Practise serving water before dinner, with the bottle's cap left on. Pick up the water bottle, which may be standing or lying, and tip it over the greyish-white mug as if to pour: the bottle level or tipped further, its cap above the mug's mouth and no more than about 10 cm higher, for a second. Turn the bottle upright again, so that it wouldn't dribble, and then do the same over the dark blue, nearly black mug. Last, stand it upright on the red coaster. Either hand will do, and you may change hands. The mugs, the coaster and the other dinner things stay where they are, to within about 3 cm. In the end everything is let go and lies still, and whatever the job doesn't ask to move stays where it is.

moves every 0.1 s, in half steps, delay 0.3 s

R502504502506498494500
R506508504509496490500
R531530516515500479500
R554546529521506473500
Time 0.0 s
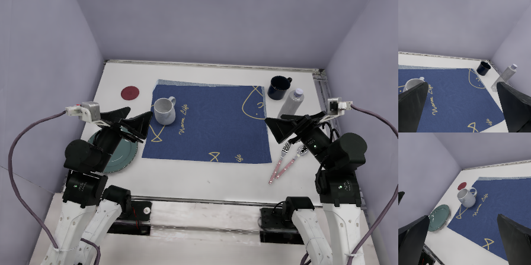C560 R556642343448495585570554546095 L455642347542479588578459453094

R580566540524512465500
R590574542528514459500
R598576545530514452500
R603576549531514448500
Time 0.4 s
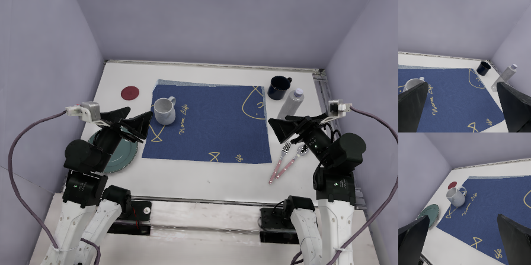C560 R563649347453498588576549542095 L455642347542479588578459453094

R603572553531516446500
R603568555531518444500
R595560561529518446500
R591554566529520446500
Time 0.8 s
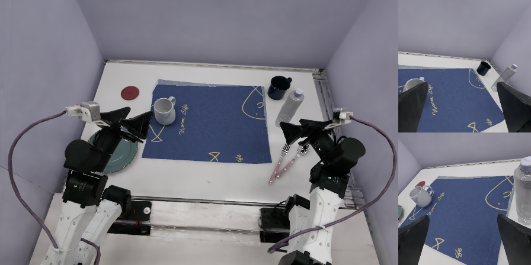C560 R580666354465500594588535533095 L455642347542479588578459453094

R573548568526516453500
R564542569522516457500
R545516558522514463500
R528492545522510467500
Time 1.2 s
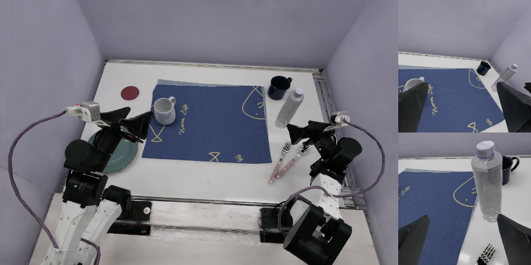C560 R593683364472504596594520527095 L455642347542479588578459453094

R515472529523506473500
R511468517519504479500
R509470512515504485500
R506476510511502487500
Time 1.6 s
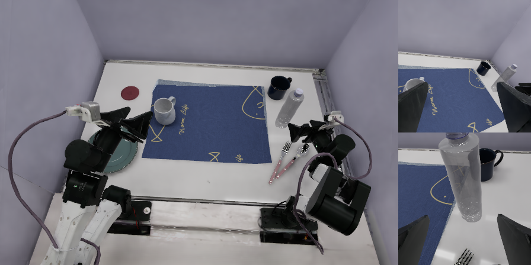C560 R600692371478506597597511522095 L455642347542479588578459453094

R504478508509502490500
R504480508508502492500
R504482508508502494500
R504484506506502496500
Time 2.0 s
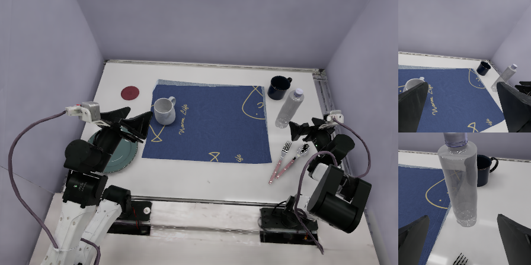C560 R601691372479503598598505521095 L455642347542479588578459453094

R504486504506500496500
R502490504
R500492504
R500496502
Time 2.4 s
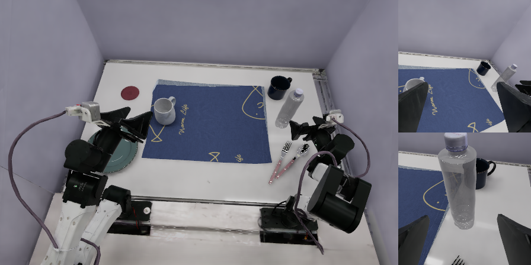C560 R601690372480501598598502520095 L455642347542479588578459453094

hold
hold
R498504500
hold
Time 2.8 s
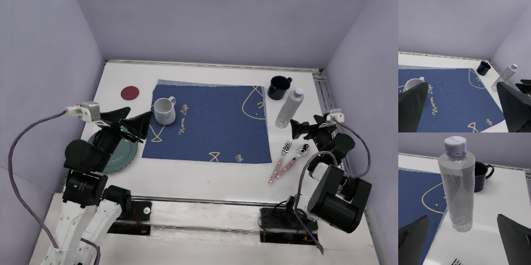C560 R601688373480500598598501520095 L455642347542479588578459453094

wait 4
R495498516500502500500
R490496535500506500500
R483496561
R484496577500508500500
R492500582500508500500
R496498582502508500500
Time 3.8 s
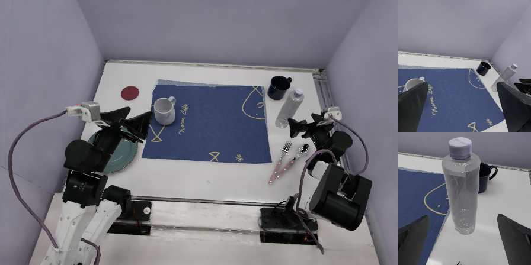C560 R599688375478500598598501522095 L455642347542479588578459453094

R501492570504508498500
R501488558504508498500
R504486538504506498500
R505490524504506498500
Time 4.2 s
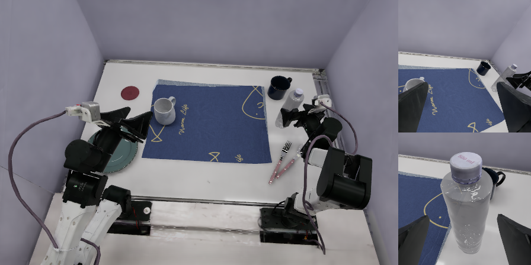C560 R594690389477502597597503523095 L455642347542479588578459453094

R509496512502506498475
R508500506502506498475
R506496504502504498481
R506496502
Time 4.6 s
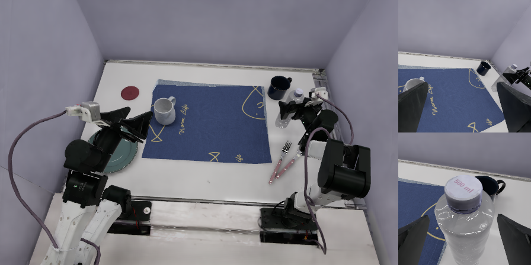C560 R593688395478501597597502522092 L455642347542479588578459453094

R506494502
R506494502
R504494502
R504498502500502500460
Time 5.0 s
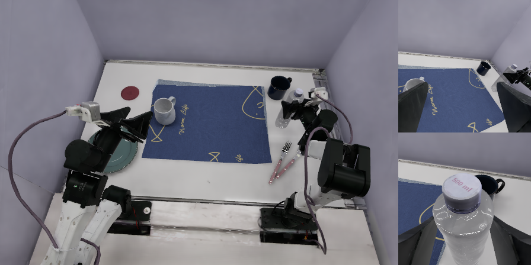C560 R594689395478501598598502522071 L455642347542479588578459453094

R502502500498502500460
R500500498496500502460
R500498496494500502460
R500476496494500502460
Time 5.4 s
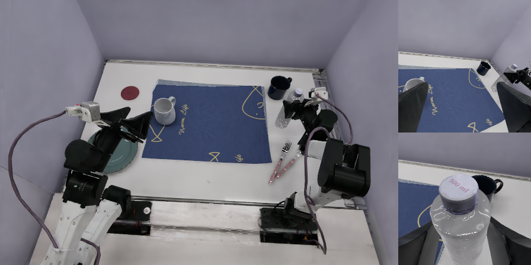C560 R594689395479501598598501521060 L455642347542479588578459453094

R500452494494500502460
R500426490498500500490
R500402492506500498490
R502410492508500498490
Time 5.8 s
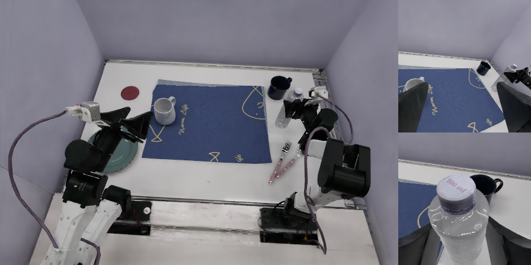C560 R594688395480503598598503520057 L455642347542479588578459453094

R502432494506500498490
R502466494
R502482494
R502482494
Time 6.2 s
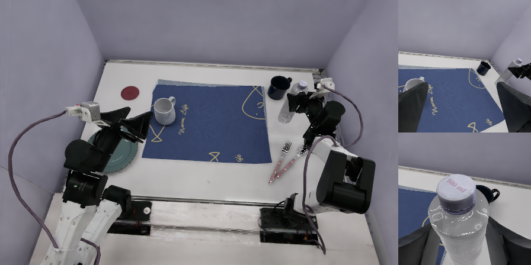C560 R594677395480501598598501520057 L455642347542479588578459453094

R502476494
R502472494508500500490
R502470496508500500490
R500470496508500498490
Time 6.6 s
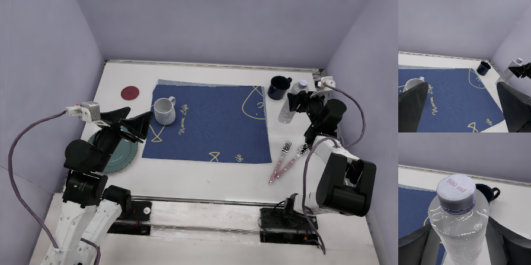C560 R594677395480504598598503520057 L455642347542479588578459453094

R498476496508498500490
R500484498
R500494500
hold
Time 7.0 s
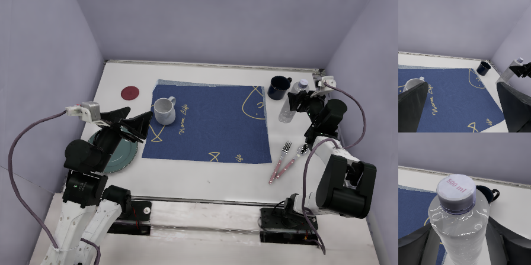C560 R594675394480502598598502520057 L455642347542479588578459453094

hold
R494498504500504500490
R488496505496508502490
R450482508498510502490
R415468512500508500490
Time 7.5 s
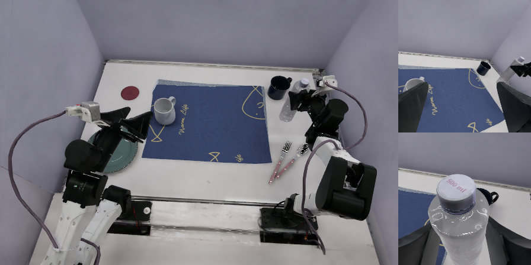C560 R594673394480501598598501520057 L455642347542479588578459453094

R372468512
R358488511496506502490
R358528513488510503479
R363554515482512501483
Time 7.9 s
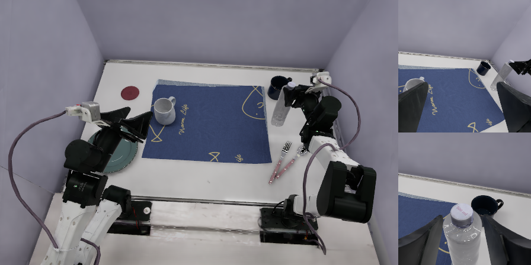C560 R585667396479496598598500521039 L455642347542479588578459453094

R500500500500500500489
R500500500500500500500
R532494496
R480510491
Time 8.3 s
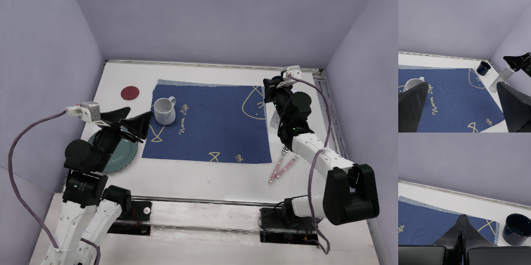C560 R557661396473491596596501527000 L455642347542479588578459453094

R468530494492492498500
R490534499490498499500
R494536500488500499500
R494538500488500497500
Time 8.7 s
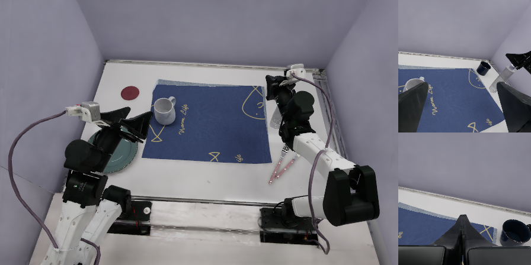C560 R561656396475486596597501525000 L455642347542479588578459453094

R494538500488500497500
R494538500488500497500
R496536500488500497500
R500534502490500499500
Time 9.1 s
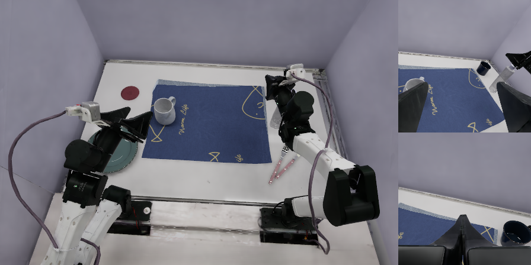C560 R561656396475486596597501525000 L455642347542479588578459453094

R502530502492500498500
R502524502494500498500
R502514500
hold
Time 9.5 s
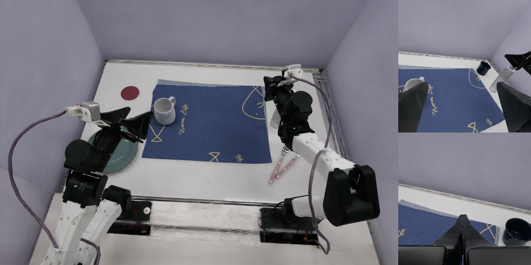C560 R560658396474489596596501526000 L455642347542479588578459453094

R502496500
R502494500
R506498494498500500540
R507502488496498498540
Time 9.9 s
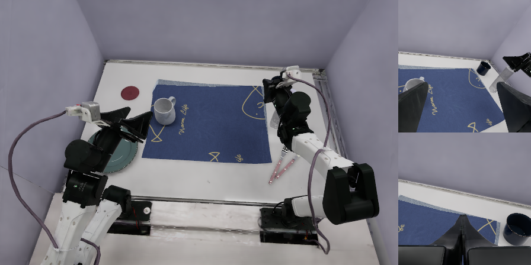C560 R560661396474492596596501526000 L455642347542479588578459453094

R523494473494498498540
R536480458494498498540
R557464439498498500540
R566456427500498500540
R570474420500496500519
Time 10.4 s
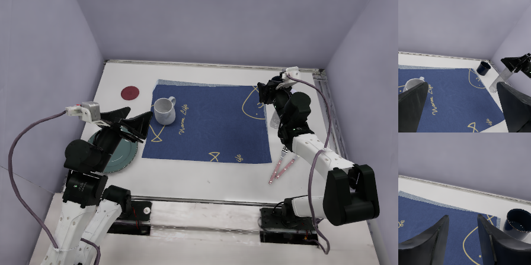C560 R561663395474495596596501526047 L455642347542479588578459453094

R568492421498494498512
R562520427498494498500
R559538433498494498500
R553566445500496498500
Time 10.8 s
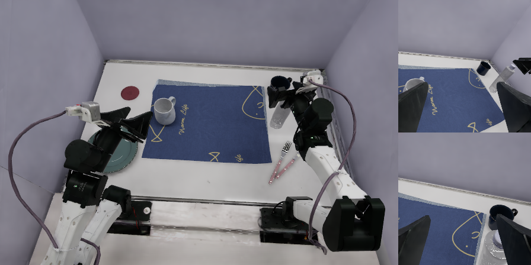C560 R574656385477493597597500523093 L455642347542479588578459453094

R552582455504496498500
R539602472502496498500
R529610485502496500500
R514586497502496500500
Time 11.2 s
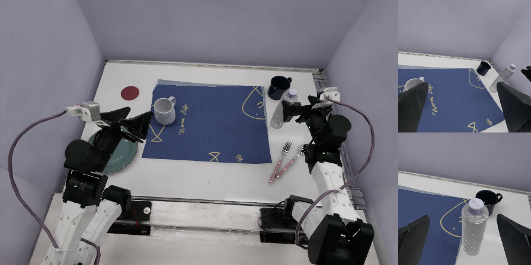C560 R587665375481496598598499519094 L455642347542479588578459453094

R508564504504496500500
R504512506510496498500
R502472506518496495500
R500458504520498495500
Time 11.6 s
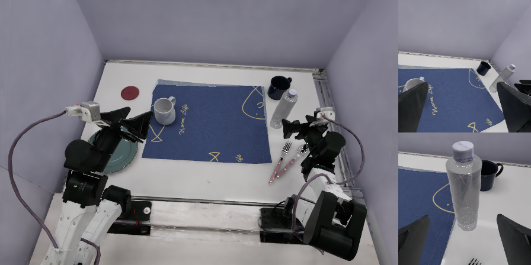C560 R592689371481505598598504518094 L455642347542479588578459453094

R500466504516498495500
R500474502512498497500
R500480502508498500500
R500486500
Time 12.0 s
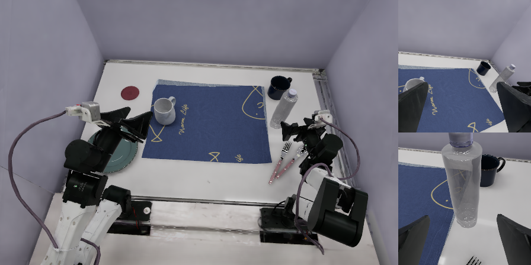C560 R592691372481504598598503519094 L455642347542479588578459453094

R500492500
R500494500
hold
hold
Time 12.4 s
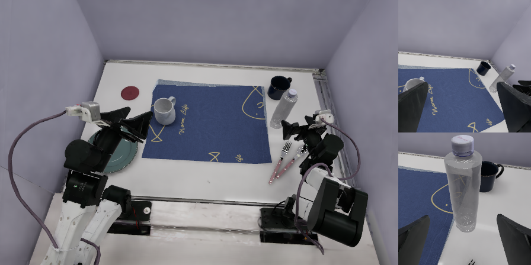C560 R592688372480500598598501520094 L455642347542479588578459453094

hold
R501494520502504498500
R502490538502506498500
R495490564
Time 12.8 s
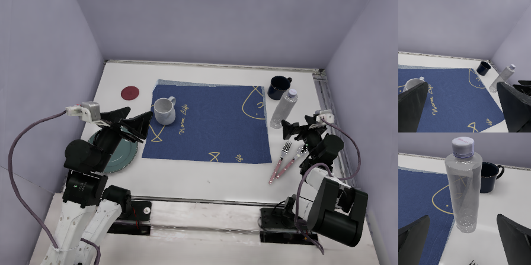C560 R592688372479500598598501521094 L455642347542479588578459453094

R490486587
R489480595506504498500
R489480593506504496500
R492478579508504496500
R493478568508504496500
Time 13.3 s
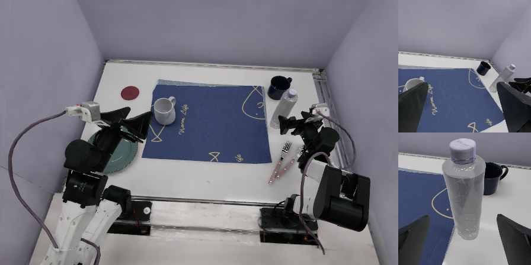C560 R590690380479502598598503521094 L455642347542479588578459453094

R496482548506504496500
R498484536506504496500
R499484522506502496476
R499486516506502496476
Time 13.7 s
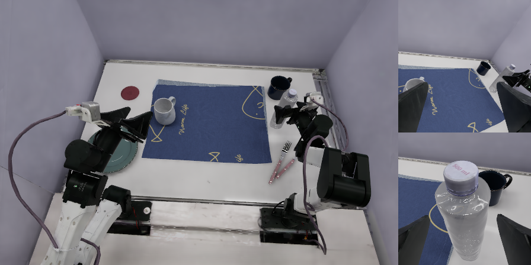C560 R588689391479502598598503521094 L455642347542479588578459453094

R499488514504502496481
R499488514506502496500
R499488514504502496500
R499490512
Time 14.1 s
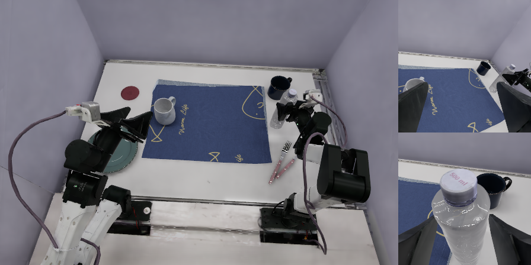C560 R588689392479502598598503521071 L455642347542479588578459453094

R500492508
R500500502500500498460
R500510500496500498460
R500508498494500500460
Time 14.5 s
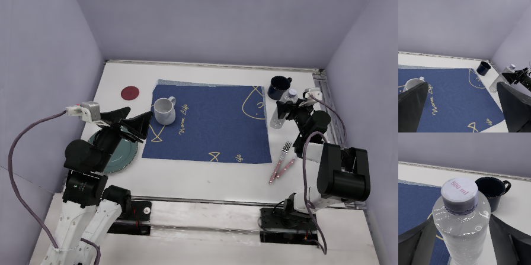C560 R588687394480500598598502520070 L455642347542479588578459453094

R498506496490500500460
R500484494490500500460
R500462492492500500460
R499436488496500500490
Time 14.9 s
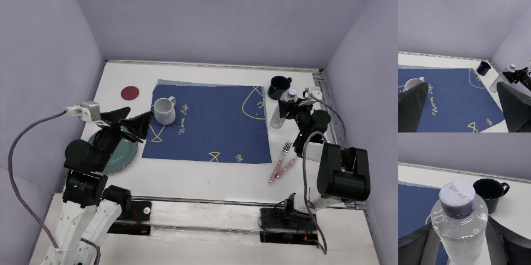C560 R588687394480500598598501520057 L455642347542479588578459453094

R500410490504500500490
R502410492508500500490
R502426494508500500490
R502458492
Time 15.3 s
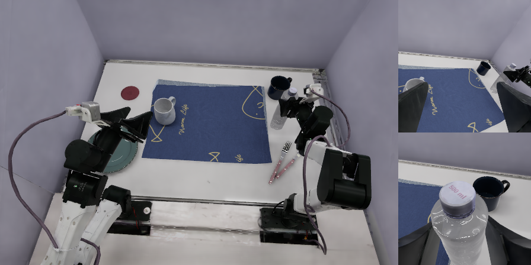C560 R588685394480504598598503520057 L455642347542479588578459453094

R502480494
R502482494
R502476494
R502472494508498500490
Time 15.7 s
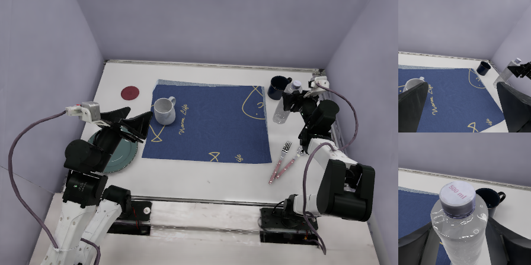C560 R588675394480502598598502520057 L455642347542479588578459453094

R502470494508498500490
R500472496508498500490
R500474496508498500490
R500482498
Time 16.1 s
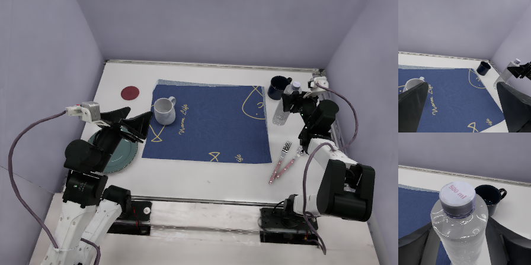C560 R588676394480504598598503520057 L455642347542479588578459453094

R500492500
hold
hold
hold
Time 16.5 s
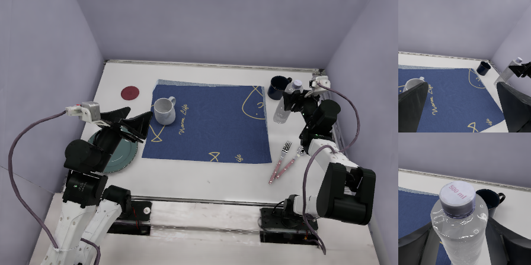C560 R588673393480501598598501520057 L455642347542479588578459453094

hold
hold
hold
hold
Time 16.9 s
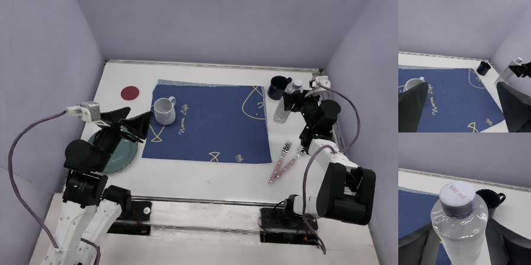C560 R588673393480501598598501520057 L455642347542479588578459453094

hold
hold
hold
R502504500
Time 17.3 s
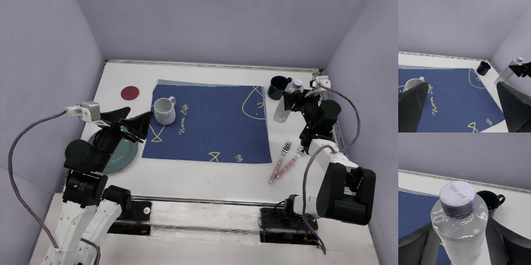C560 R588672393479499598598501521057 L455642347542479588578459453094

R496502502498506500490
R490500504498510502490
R452484508500510502490
R418470510502508500490
R378466512502504500490
R364470511502504500490
R362488511500508500490
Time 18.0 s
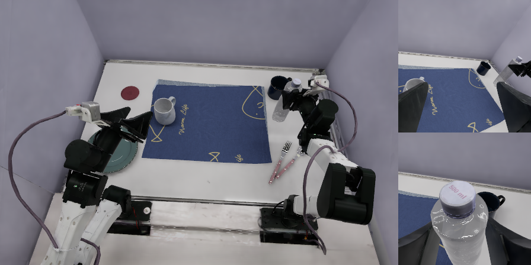C560 R584671394481499598598501519057 L455642347542479588578459453094

R362510513496510500490
R365536519492512496490
R367548523492512492490
R369548521495512482490
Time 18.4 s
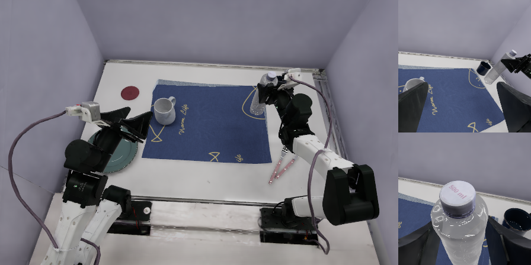C560 R559664396475493597597502525057 L455642347542479588578459453094

R369540521499512474490
R369536519500512456490
R369536517501510438490
R369540515500508416490
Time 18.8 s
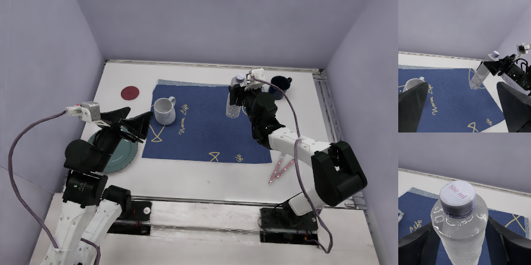C560 R534671399473500596596501527057 L455642347542479588578459453094

R368552511497508398490
R368562509494508384490
R370570504494506374490
R384570502494506370490
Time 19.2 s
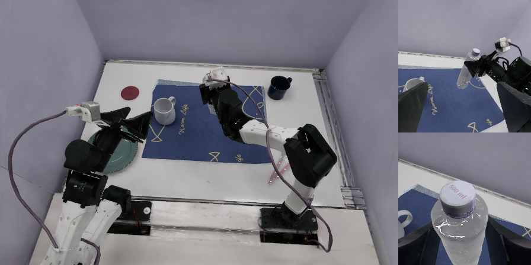C560 R508672402473502596594479527057 L455642347542479588578459453094

R402568501495506368490
R440566497495508366490
R468564496497508364490
R500566490495508364490
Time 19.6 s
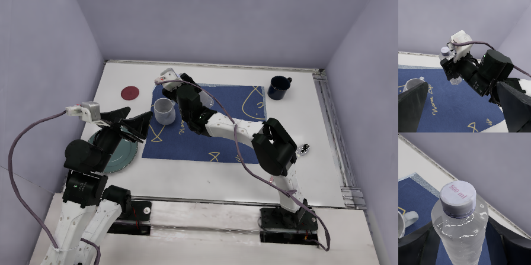C560 R482675405475510596576440526057 L455642347542479588578459453094

R515562487495508366490
R519560485496508378490
R517554483496506388490
R511546483496504410490
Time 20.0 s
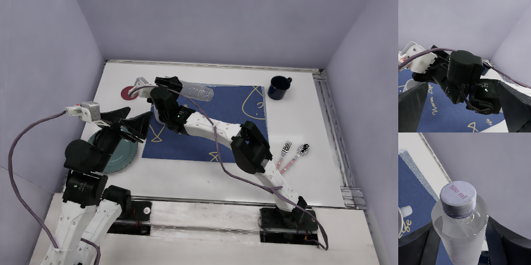C560 R472679407484517597539411522057 L455642347542479588578459453094

R509540482494504426490
R509528482493504446490
R509522482494504458490
R507522482492502466490
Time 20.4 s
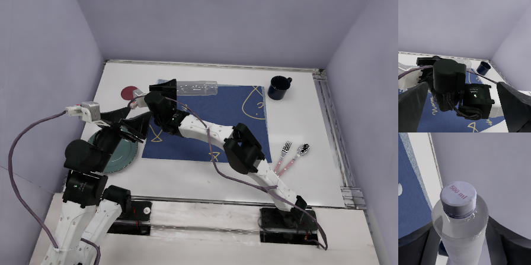C560 R473684407494520598503402521057 L455642347542479588578459453094

R507524482493502470490
R505526482493502472490
R505526482493502472490
R505524484493502474490
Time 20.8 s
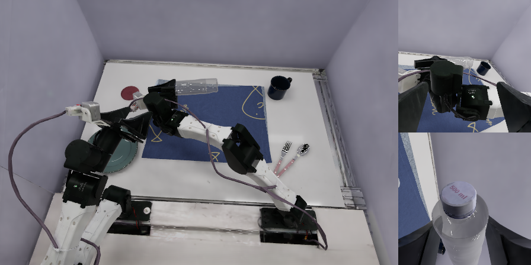C560 R473684407496520598495402520057 L455642347542479588578459453094

R503524488493502480490
R506520494495502486490
R506514500496502492490
R504506502
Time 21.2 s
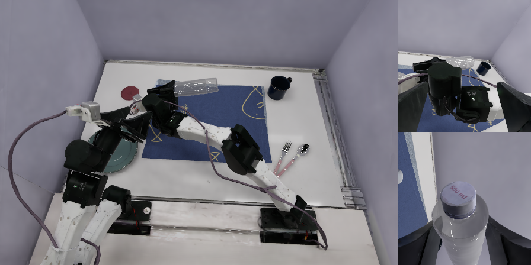C560 R473684406498522598489403521057 L455642347542479588578459453094

R502498502
R502494504
R500492504502500506490
R500494504502500506490
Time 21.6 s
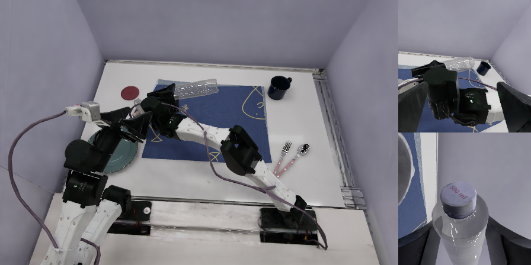C560 R474688405500525597481405524057 L455642347542479588578459453094

R500494504502500506490
R500494502502500506490
R500494502
R500494502
R500496502
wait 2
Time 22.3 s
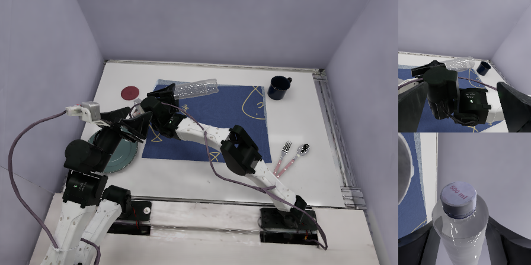C560 R474687405500525597481405524057 L455642347542479588578459453094

hold
hold
hold
R498500498499498512490
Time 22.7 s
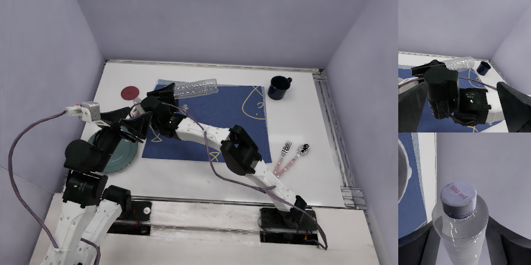C560 R473687405499524597483404523057 L455642347542479588578459453094

R494498498497498524490
R492484498496498546490
R490464499497496566490
R490442499498496584490
R492418498499496600490
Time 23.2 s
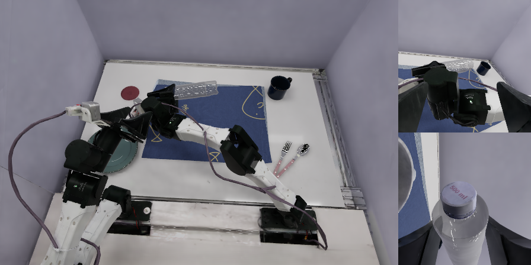C560 R473688405498524597488404524057 L455642347542479588578459453094

R500392504502496612490
R506380508502494620490
R535382514502494620490
R557390519502492620490
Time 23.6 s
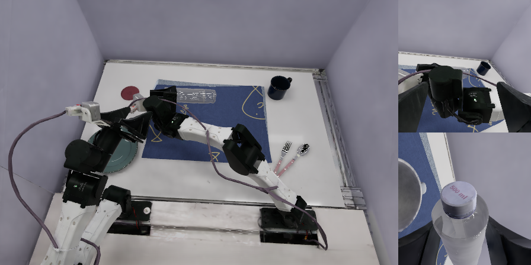C560 R472689404490526596518406528057 L455642347542479588578459453094

R589398526500492618490
R610396533502492618490
R622394536504490618490
R622394534506490618490
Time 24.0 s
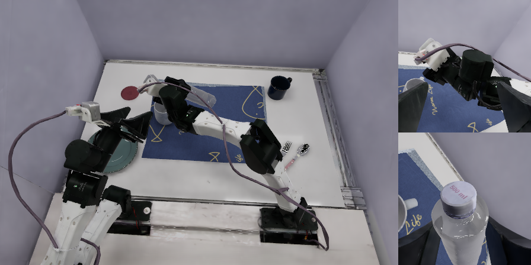C560 R480679406479520596561427529057 L455642347542479588578459453094

R620406530507486606490
R613420526509484594490
R609440525510482574490
R607454525509482558490
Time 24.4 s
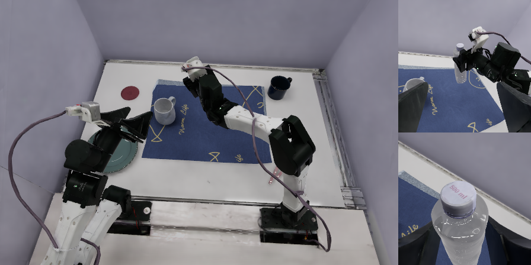C560 R505673412476512596590465527057 L455642347542479588578459453094

R607468525502482548490
R605478523498482546490
R607486521489482555490
R607494519481484565490
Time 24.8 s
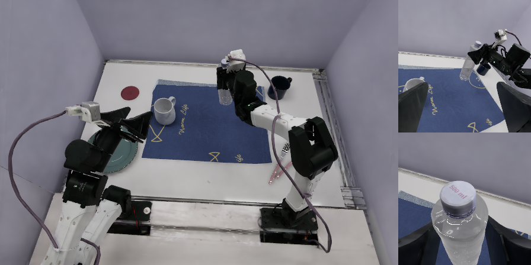C560 R529673418475506597597494525057 L455642347542479588578459453094

R605498519470484578490
R605508519462484586490
R605520521453484592490
R604526531449484595490
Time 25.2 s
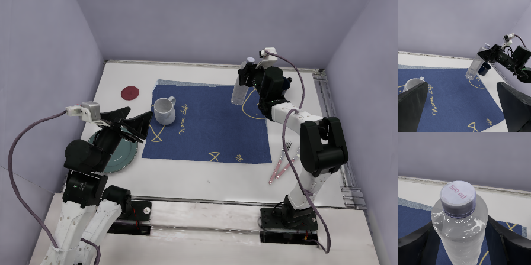C560 R549676424475509596596514524057 L455642347542479588578459453094

R590532532447486597490
R575538526447486599490
R539538514445484601490
R512534507445484601490
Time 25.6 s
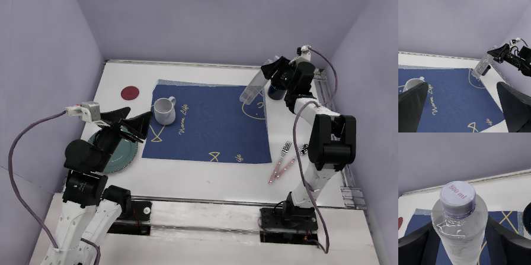C560 R572679428473515595584553516057 L455642347542479588578459453094

R488532501447484599490
R480530497447486597490
R476530497450488589490
R482528497454488580490
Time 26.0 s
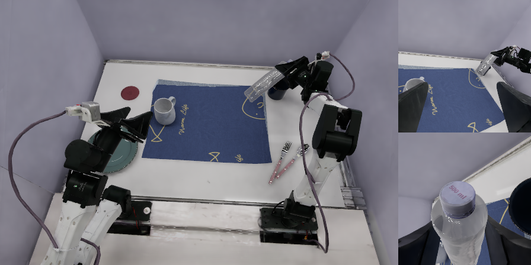C560 R587688432464524590549587496057 L455642347542479588578459453094

R490520499465490562490
R492510498474492547490
R492498498484492533490
R490488499491492522490
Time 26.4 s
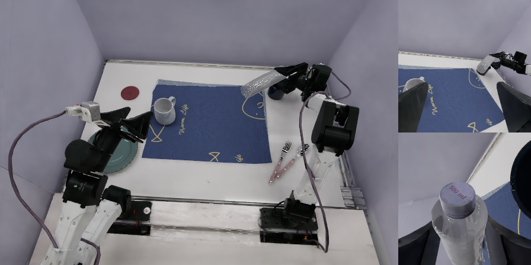C560 R584694432454527585518596479057 L455642347542479588578459453094

R490488499495492516490
R492488500497492512490
R492490500499492510490
R492490500499490510490
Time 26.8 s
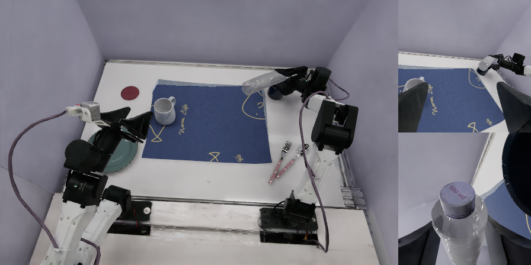C560 R584696432450528582503595470057 L455642347542479588578459453094

R494492500499492510490
R496500498496494506490
R500506496496498504490
R500506498
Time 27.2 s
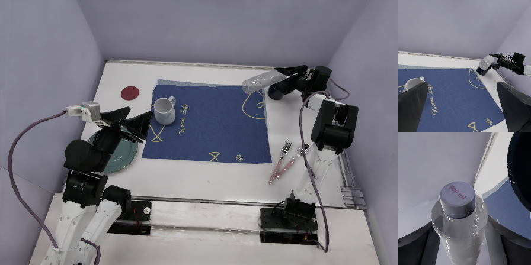C560 R584694432448526581501595470057 L455642347542479588578459453094

hold
R502504500
R502504500
hold
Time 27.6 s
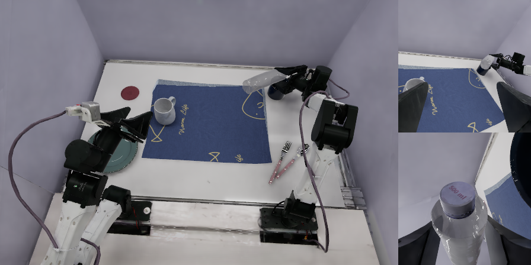C560 R583694432446525580499595469057 L455642347542479588578459453094

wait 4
R504502502507502488490 L506496502506506502500
R506502504513502475490 L514492503510510503500
R508488506528502455490 L519500519514516507500
R510476505537502436490 L522508537517518511500
R506454504550502421490 L521532561517520515500
R504430500560502409490 L526544571519526519500
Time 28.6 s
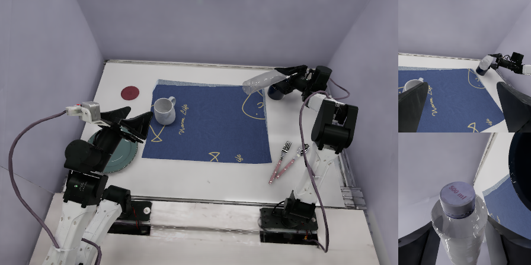C560 R584695432447526581503596471057 L456642347544478587577460451094

R484404497569496402490 L526550577521530521500
R460392494575490400490 L524546575525530523500
R416392494579478400490 L524542575529532523500
R386400494583470402490 L522540573531532524500
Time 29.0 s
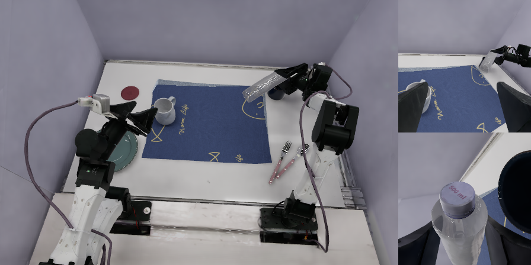C560 R587696433456529585533593485057 L457651359550481584576464446094

R355406491587460406490 L520540573531530524500
R337404488592456409490 L518542573531528524500
R329402484594454421490 L518536573531528524500
R329400480597452429490 L518526581533528524500
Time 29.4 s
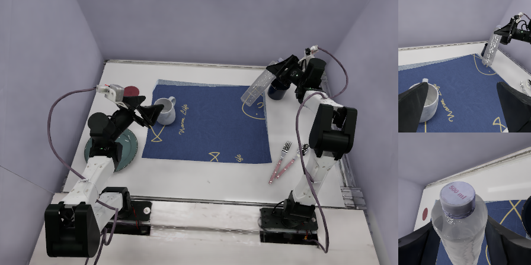C560 R578687433456522587565575513057 L459663372561486578572469438094

R329396479587450446490 L518520587533528522500
R329394479578450460490 L520524587531528522500
R329390484565448477490 L524532585527528523500
R325404487549448488490 L530536585523526523500
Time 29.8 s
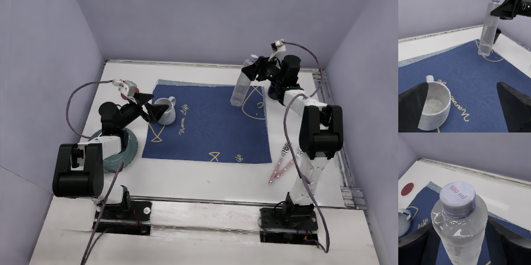C560 R548682431438513577576534555057 L463681388573494568565475428094

R325442489532448492490 L538534582521526521500
R327474485520450495490 L544534582519526521500
R339502484512454495490 L548528570515526519500
R353514485510458496490 L545526560511522515500
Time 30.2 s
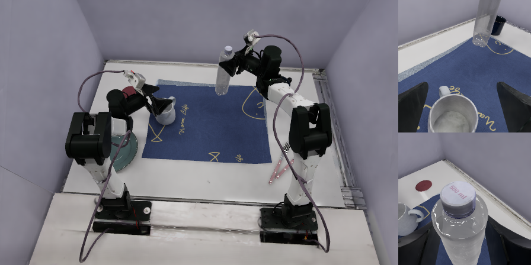C560 R522667429420500560560508580057 L465689402581496558557486419094

R389518487510470498490 L536518538507516512500
R421514490510478498490 L527512525504512510500
R460504492510488500490 L517506511502510506500
R480484497512494499490 L510500507502506504500
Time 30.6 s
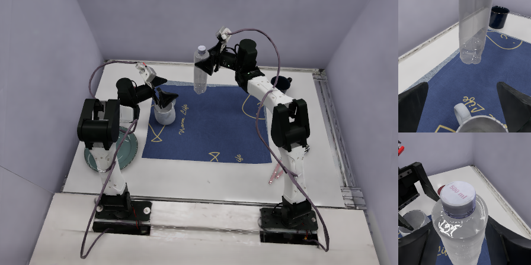C560 R497668429408499539539505592057 L471694414587498549549496413094

R490474497514498501490 L506500504
R492468498514500501490 L506500502
R492472498514500501490 L506500502
R492472498514500501490 L506498502
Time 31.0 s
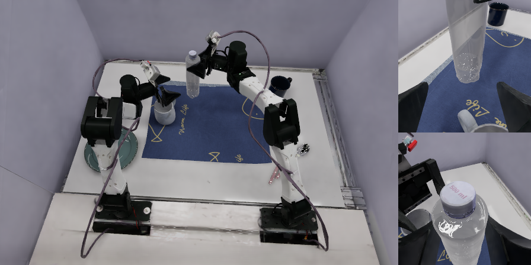C560 R490673428405501532532507594057 L474695417588500547547499412094

R492474498514500501490 L506500502
R492476498512500501490 L504498500
R494482496508500502490
R496484498506502502490
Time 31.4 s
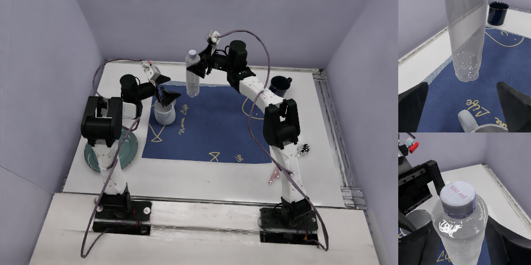C560 R490672428405500532532505595057 L474695417589500546546499411094

R498486500
R502486500
R502488500
R504490500
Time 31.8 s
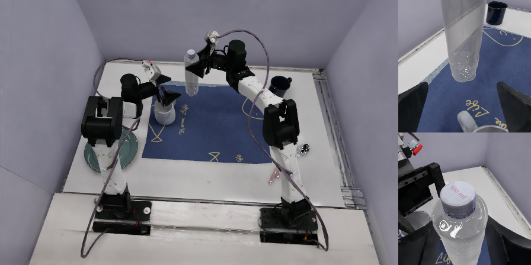C560 R489671428405500531531502595057 L474695417589501545545499411094

R504492500
R502494500
R502494498
R502494498
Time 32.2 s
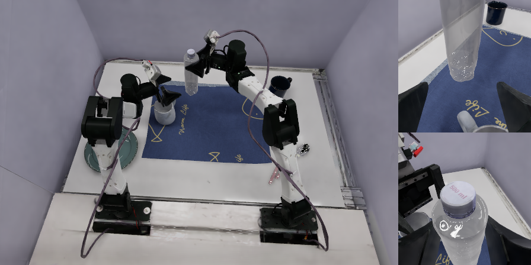C560 R489670428405499531531501595057 L474695417589501545545499411094

R502494498
R502496498
R502496496
R502496496
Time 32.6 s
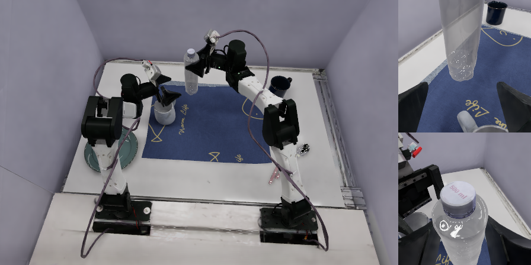C560 R489670428405498532532501595057 L474695417589501545545499411094

R502496498
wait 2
R500506500
R500506500
R500506500 L515502513500498500483
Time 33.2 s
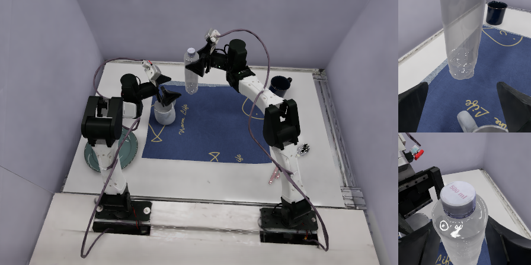C560 R489668428405498532532500595057 L474695417589501545545499411094

R500506500 L529504525498496500483
R500506500 L554504537498498500487
R500506500 L570512543
R500506500 L574516544494496500500
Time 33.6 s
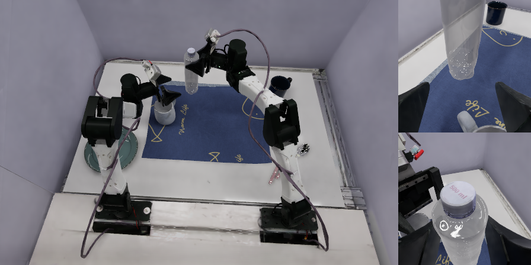C560 R489668428405498532532500595057 L474695417589501545545499411090

R500506500 L570518545492494500500
L556516541494494502500
L544512538494494502500
L527514529496492502500
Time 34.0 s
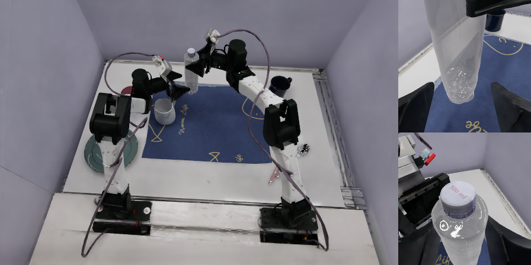C560 R489669427405498532532500595057 L487693422591499542542501409078

L515516521496492502500
L505518514494494502492
L500516510496494502492
L499514510496496502494
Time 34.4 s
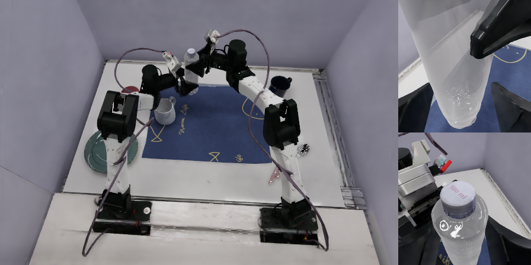C560 R489669427405498532532501595057 L494693426591499542542501409078

L498512508
L498512508
L498510508
L500508504498496500460
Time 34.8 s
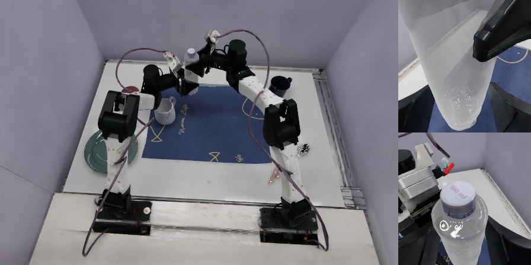C560 R489669427405498532532501595057 L495694427590500543543500410071

L500504502500498500460
L500500500500498500460
L500500500500500500460
L500500500500500500460
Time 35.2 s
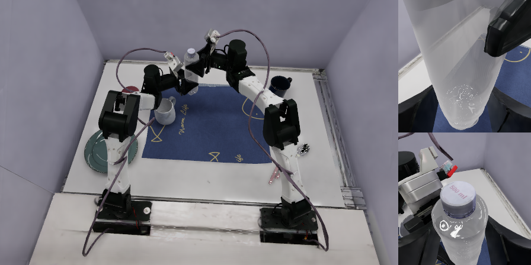C560 R489669427405498532532501595057 L494695427590501544544499410060

L500500500500500500460
hold
hold
hold
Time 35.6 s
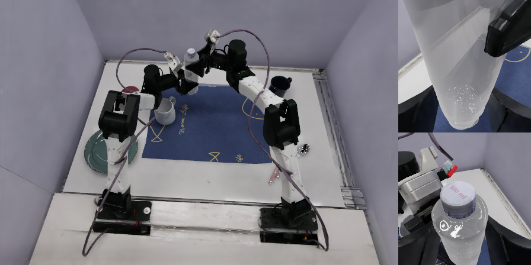C560 R489669427405498532532501595057 L494695427590501544544499410059

hold
R500498500502498500521
R502496500502498500521
R512494493504496502521
R523494489 L502494498
R559500477 L502486498
R592502467 L502484498506502498490
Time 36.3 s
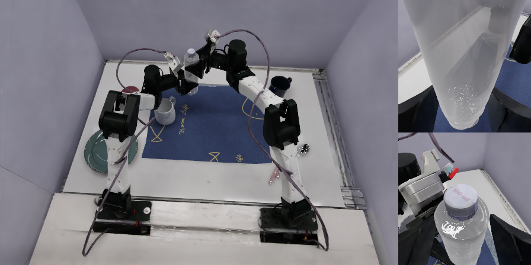C560 R489668428405498532532500595075 L494696428589502545545498411059

R622502466498500498500 L502486498506502498490
R631498467 L498486500
R601498475 L498486500
R567504477496496500500 L498488500
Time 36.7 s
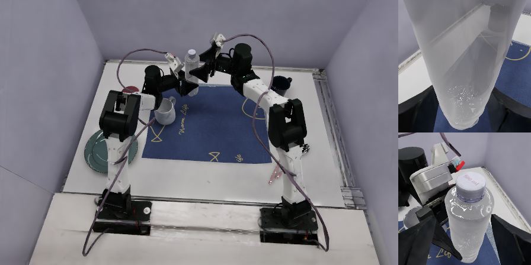C560 R496670424405498531531499595077 L495697427590503544544497410059

R531512484494496500500 L492492504502498498490
R509520486490496500500 L488494509500496500490
R502520492490496500500 L465496528500488500490
R502516494490498499500 L444498545498480500490
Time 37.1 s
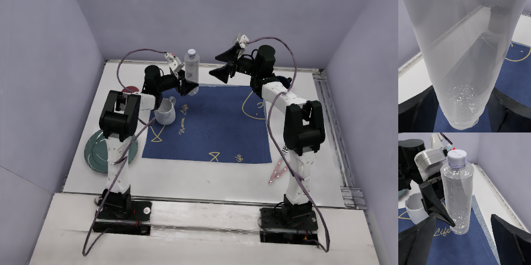C560 R513667421406497534534496594077 L495696428590502544544499410059

R502514496492498498500 L403496571498468500490
R502516496490498499500 L370496591500458498490
R502514498490498499500 L350502592498452498490
R502514498490498499500 L344512584496450498490
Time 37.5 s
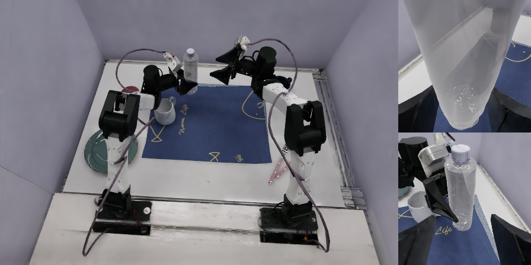C560 R514668420406496533533497594077 L492695429588501547547500412059

R500514498492500498500 L345514566494452498490
R500510500 L348508552496454498490
R500508500 L346504536496454498490
R502504502 L341502522498452498490
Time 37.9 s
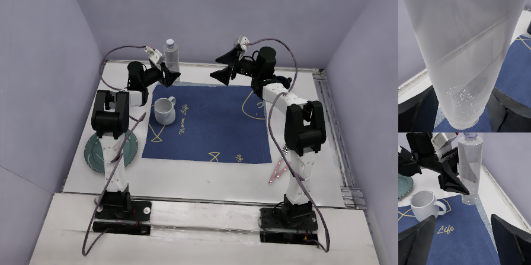C560 R514668420405497532532498595077 L470694441576500565565501424059

L336502502498452498490
L335496486500452498490
L342484472504456500490
L352466465512460501490
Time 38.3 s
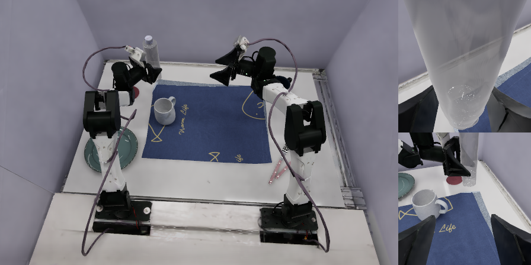C560 R514669419405498532532500595077 L448697447559501581581500441059

L384470466514468503490
L412486470512476503490
L451502480510486501490
L477510487508492502490
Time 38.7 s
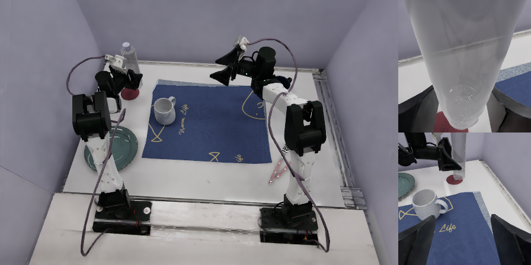C560 R514669419405499532532501595077 L424703443540505591591497460059

L488512495508496502490
L492528494
L492542494
L492550494
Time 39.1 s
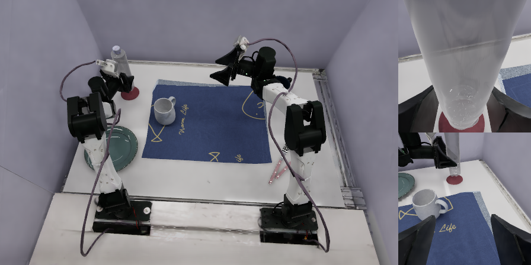C560 R514669419405499532532501595077 L417703440534502594594499466059

L492546494496496498490
L492538494
L492532494
L492530494
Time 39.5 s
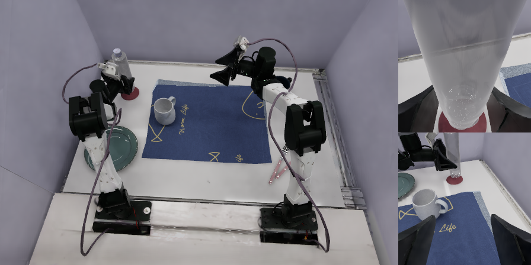C560 R514669419405499532532501595077 L417706440534500594594501466059

L492528494
L492524494
L492520494
L492518494
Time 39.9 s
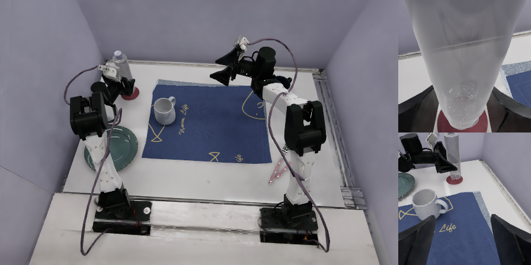C560 R514669419405499532532501595077 L416709440534500594594501466059

L492518494
L492518494496496498490
L492518494496496498490
L494514496
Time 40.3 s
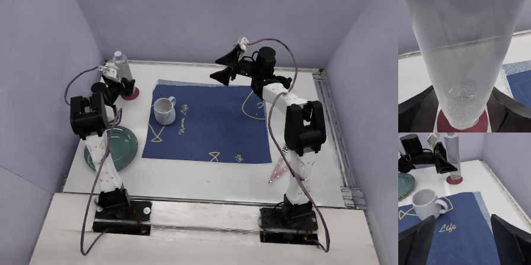C560 R514669419405499532532501595077 L416709440534500594594501466059

L494506498
L496500498
hold
hold
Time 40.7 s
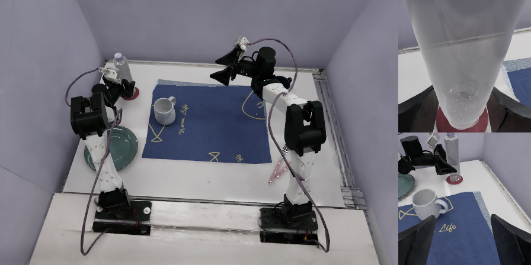C560 R514669419405499532532501595077 L416711439533501595595500467059

hold
hold
L502494500500502500536
L502490500500502500536
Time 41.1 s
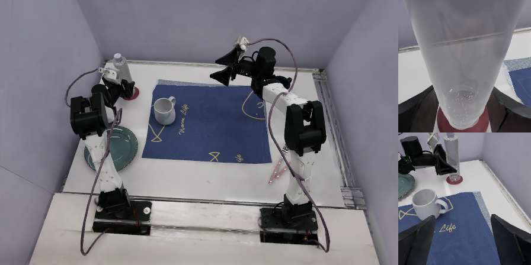C560 R514669419405499532532501595077 L415712439532501595595500468059

L499486486502504500534
L499484470
L487480433
L477468405
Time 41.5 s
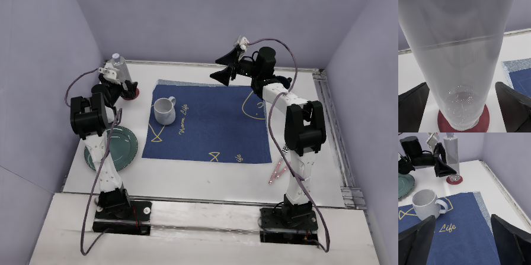C560 R514669419405498532532500595077 L415711439532500595595500468090

L473450393
L469442395504506502500
L482454421504506502500
L497470444500508500500
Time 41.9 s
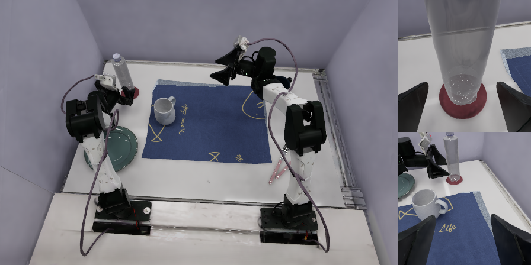C560 R514669419405498532532500595077 L412712429530503595595498470093

L511484473500510500500
L515496487496510500500
L514498493496508500500
L512498493496506498500
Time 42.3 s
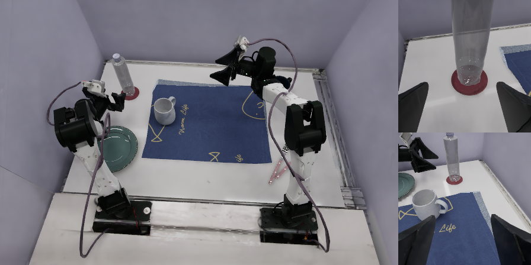C560 R514669419405498532532500595077 L406705417528500596596500472093

L510498494496506498500
L510498494496506498500
L510498496
L506502496
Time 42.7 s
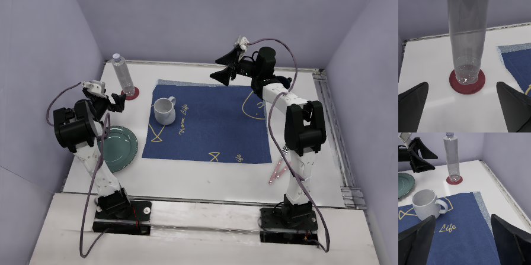C560 R514669419405498532532500595077 L407705417530500595595500470093

L504508498
L502510498
L500508498
L500504500
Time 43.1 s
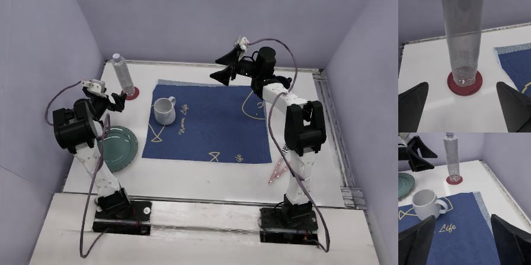C560 R514669419405498532532500595077 L408704416532499595595501468093

hold
hold
hold
hold
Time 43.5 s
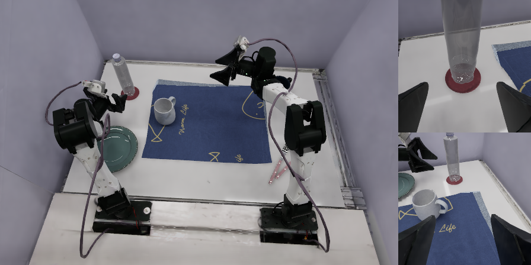C560 R514669419405498532532500595077 L408705416532501595595499468093

hold
hold
hold
hold
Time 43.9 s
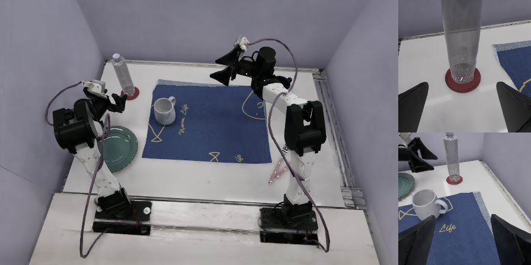C560 R514669419405498532532500595077 L408705416532502595595499468093

hold
hold
hold
hold
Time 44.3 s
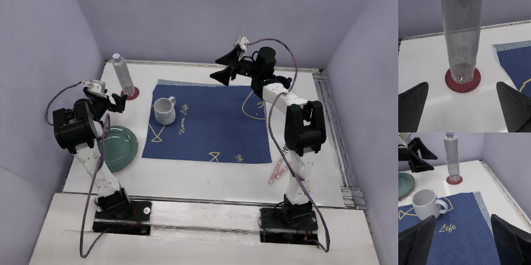C560 R514669419405498532532500595077 L408705416532502595595499468093

hold
hold
hold
hold
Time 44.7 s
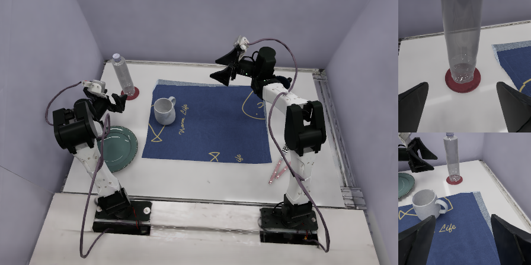C560 R514669419405498532532500595077 L408705416532502595595499468093

done
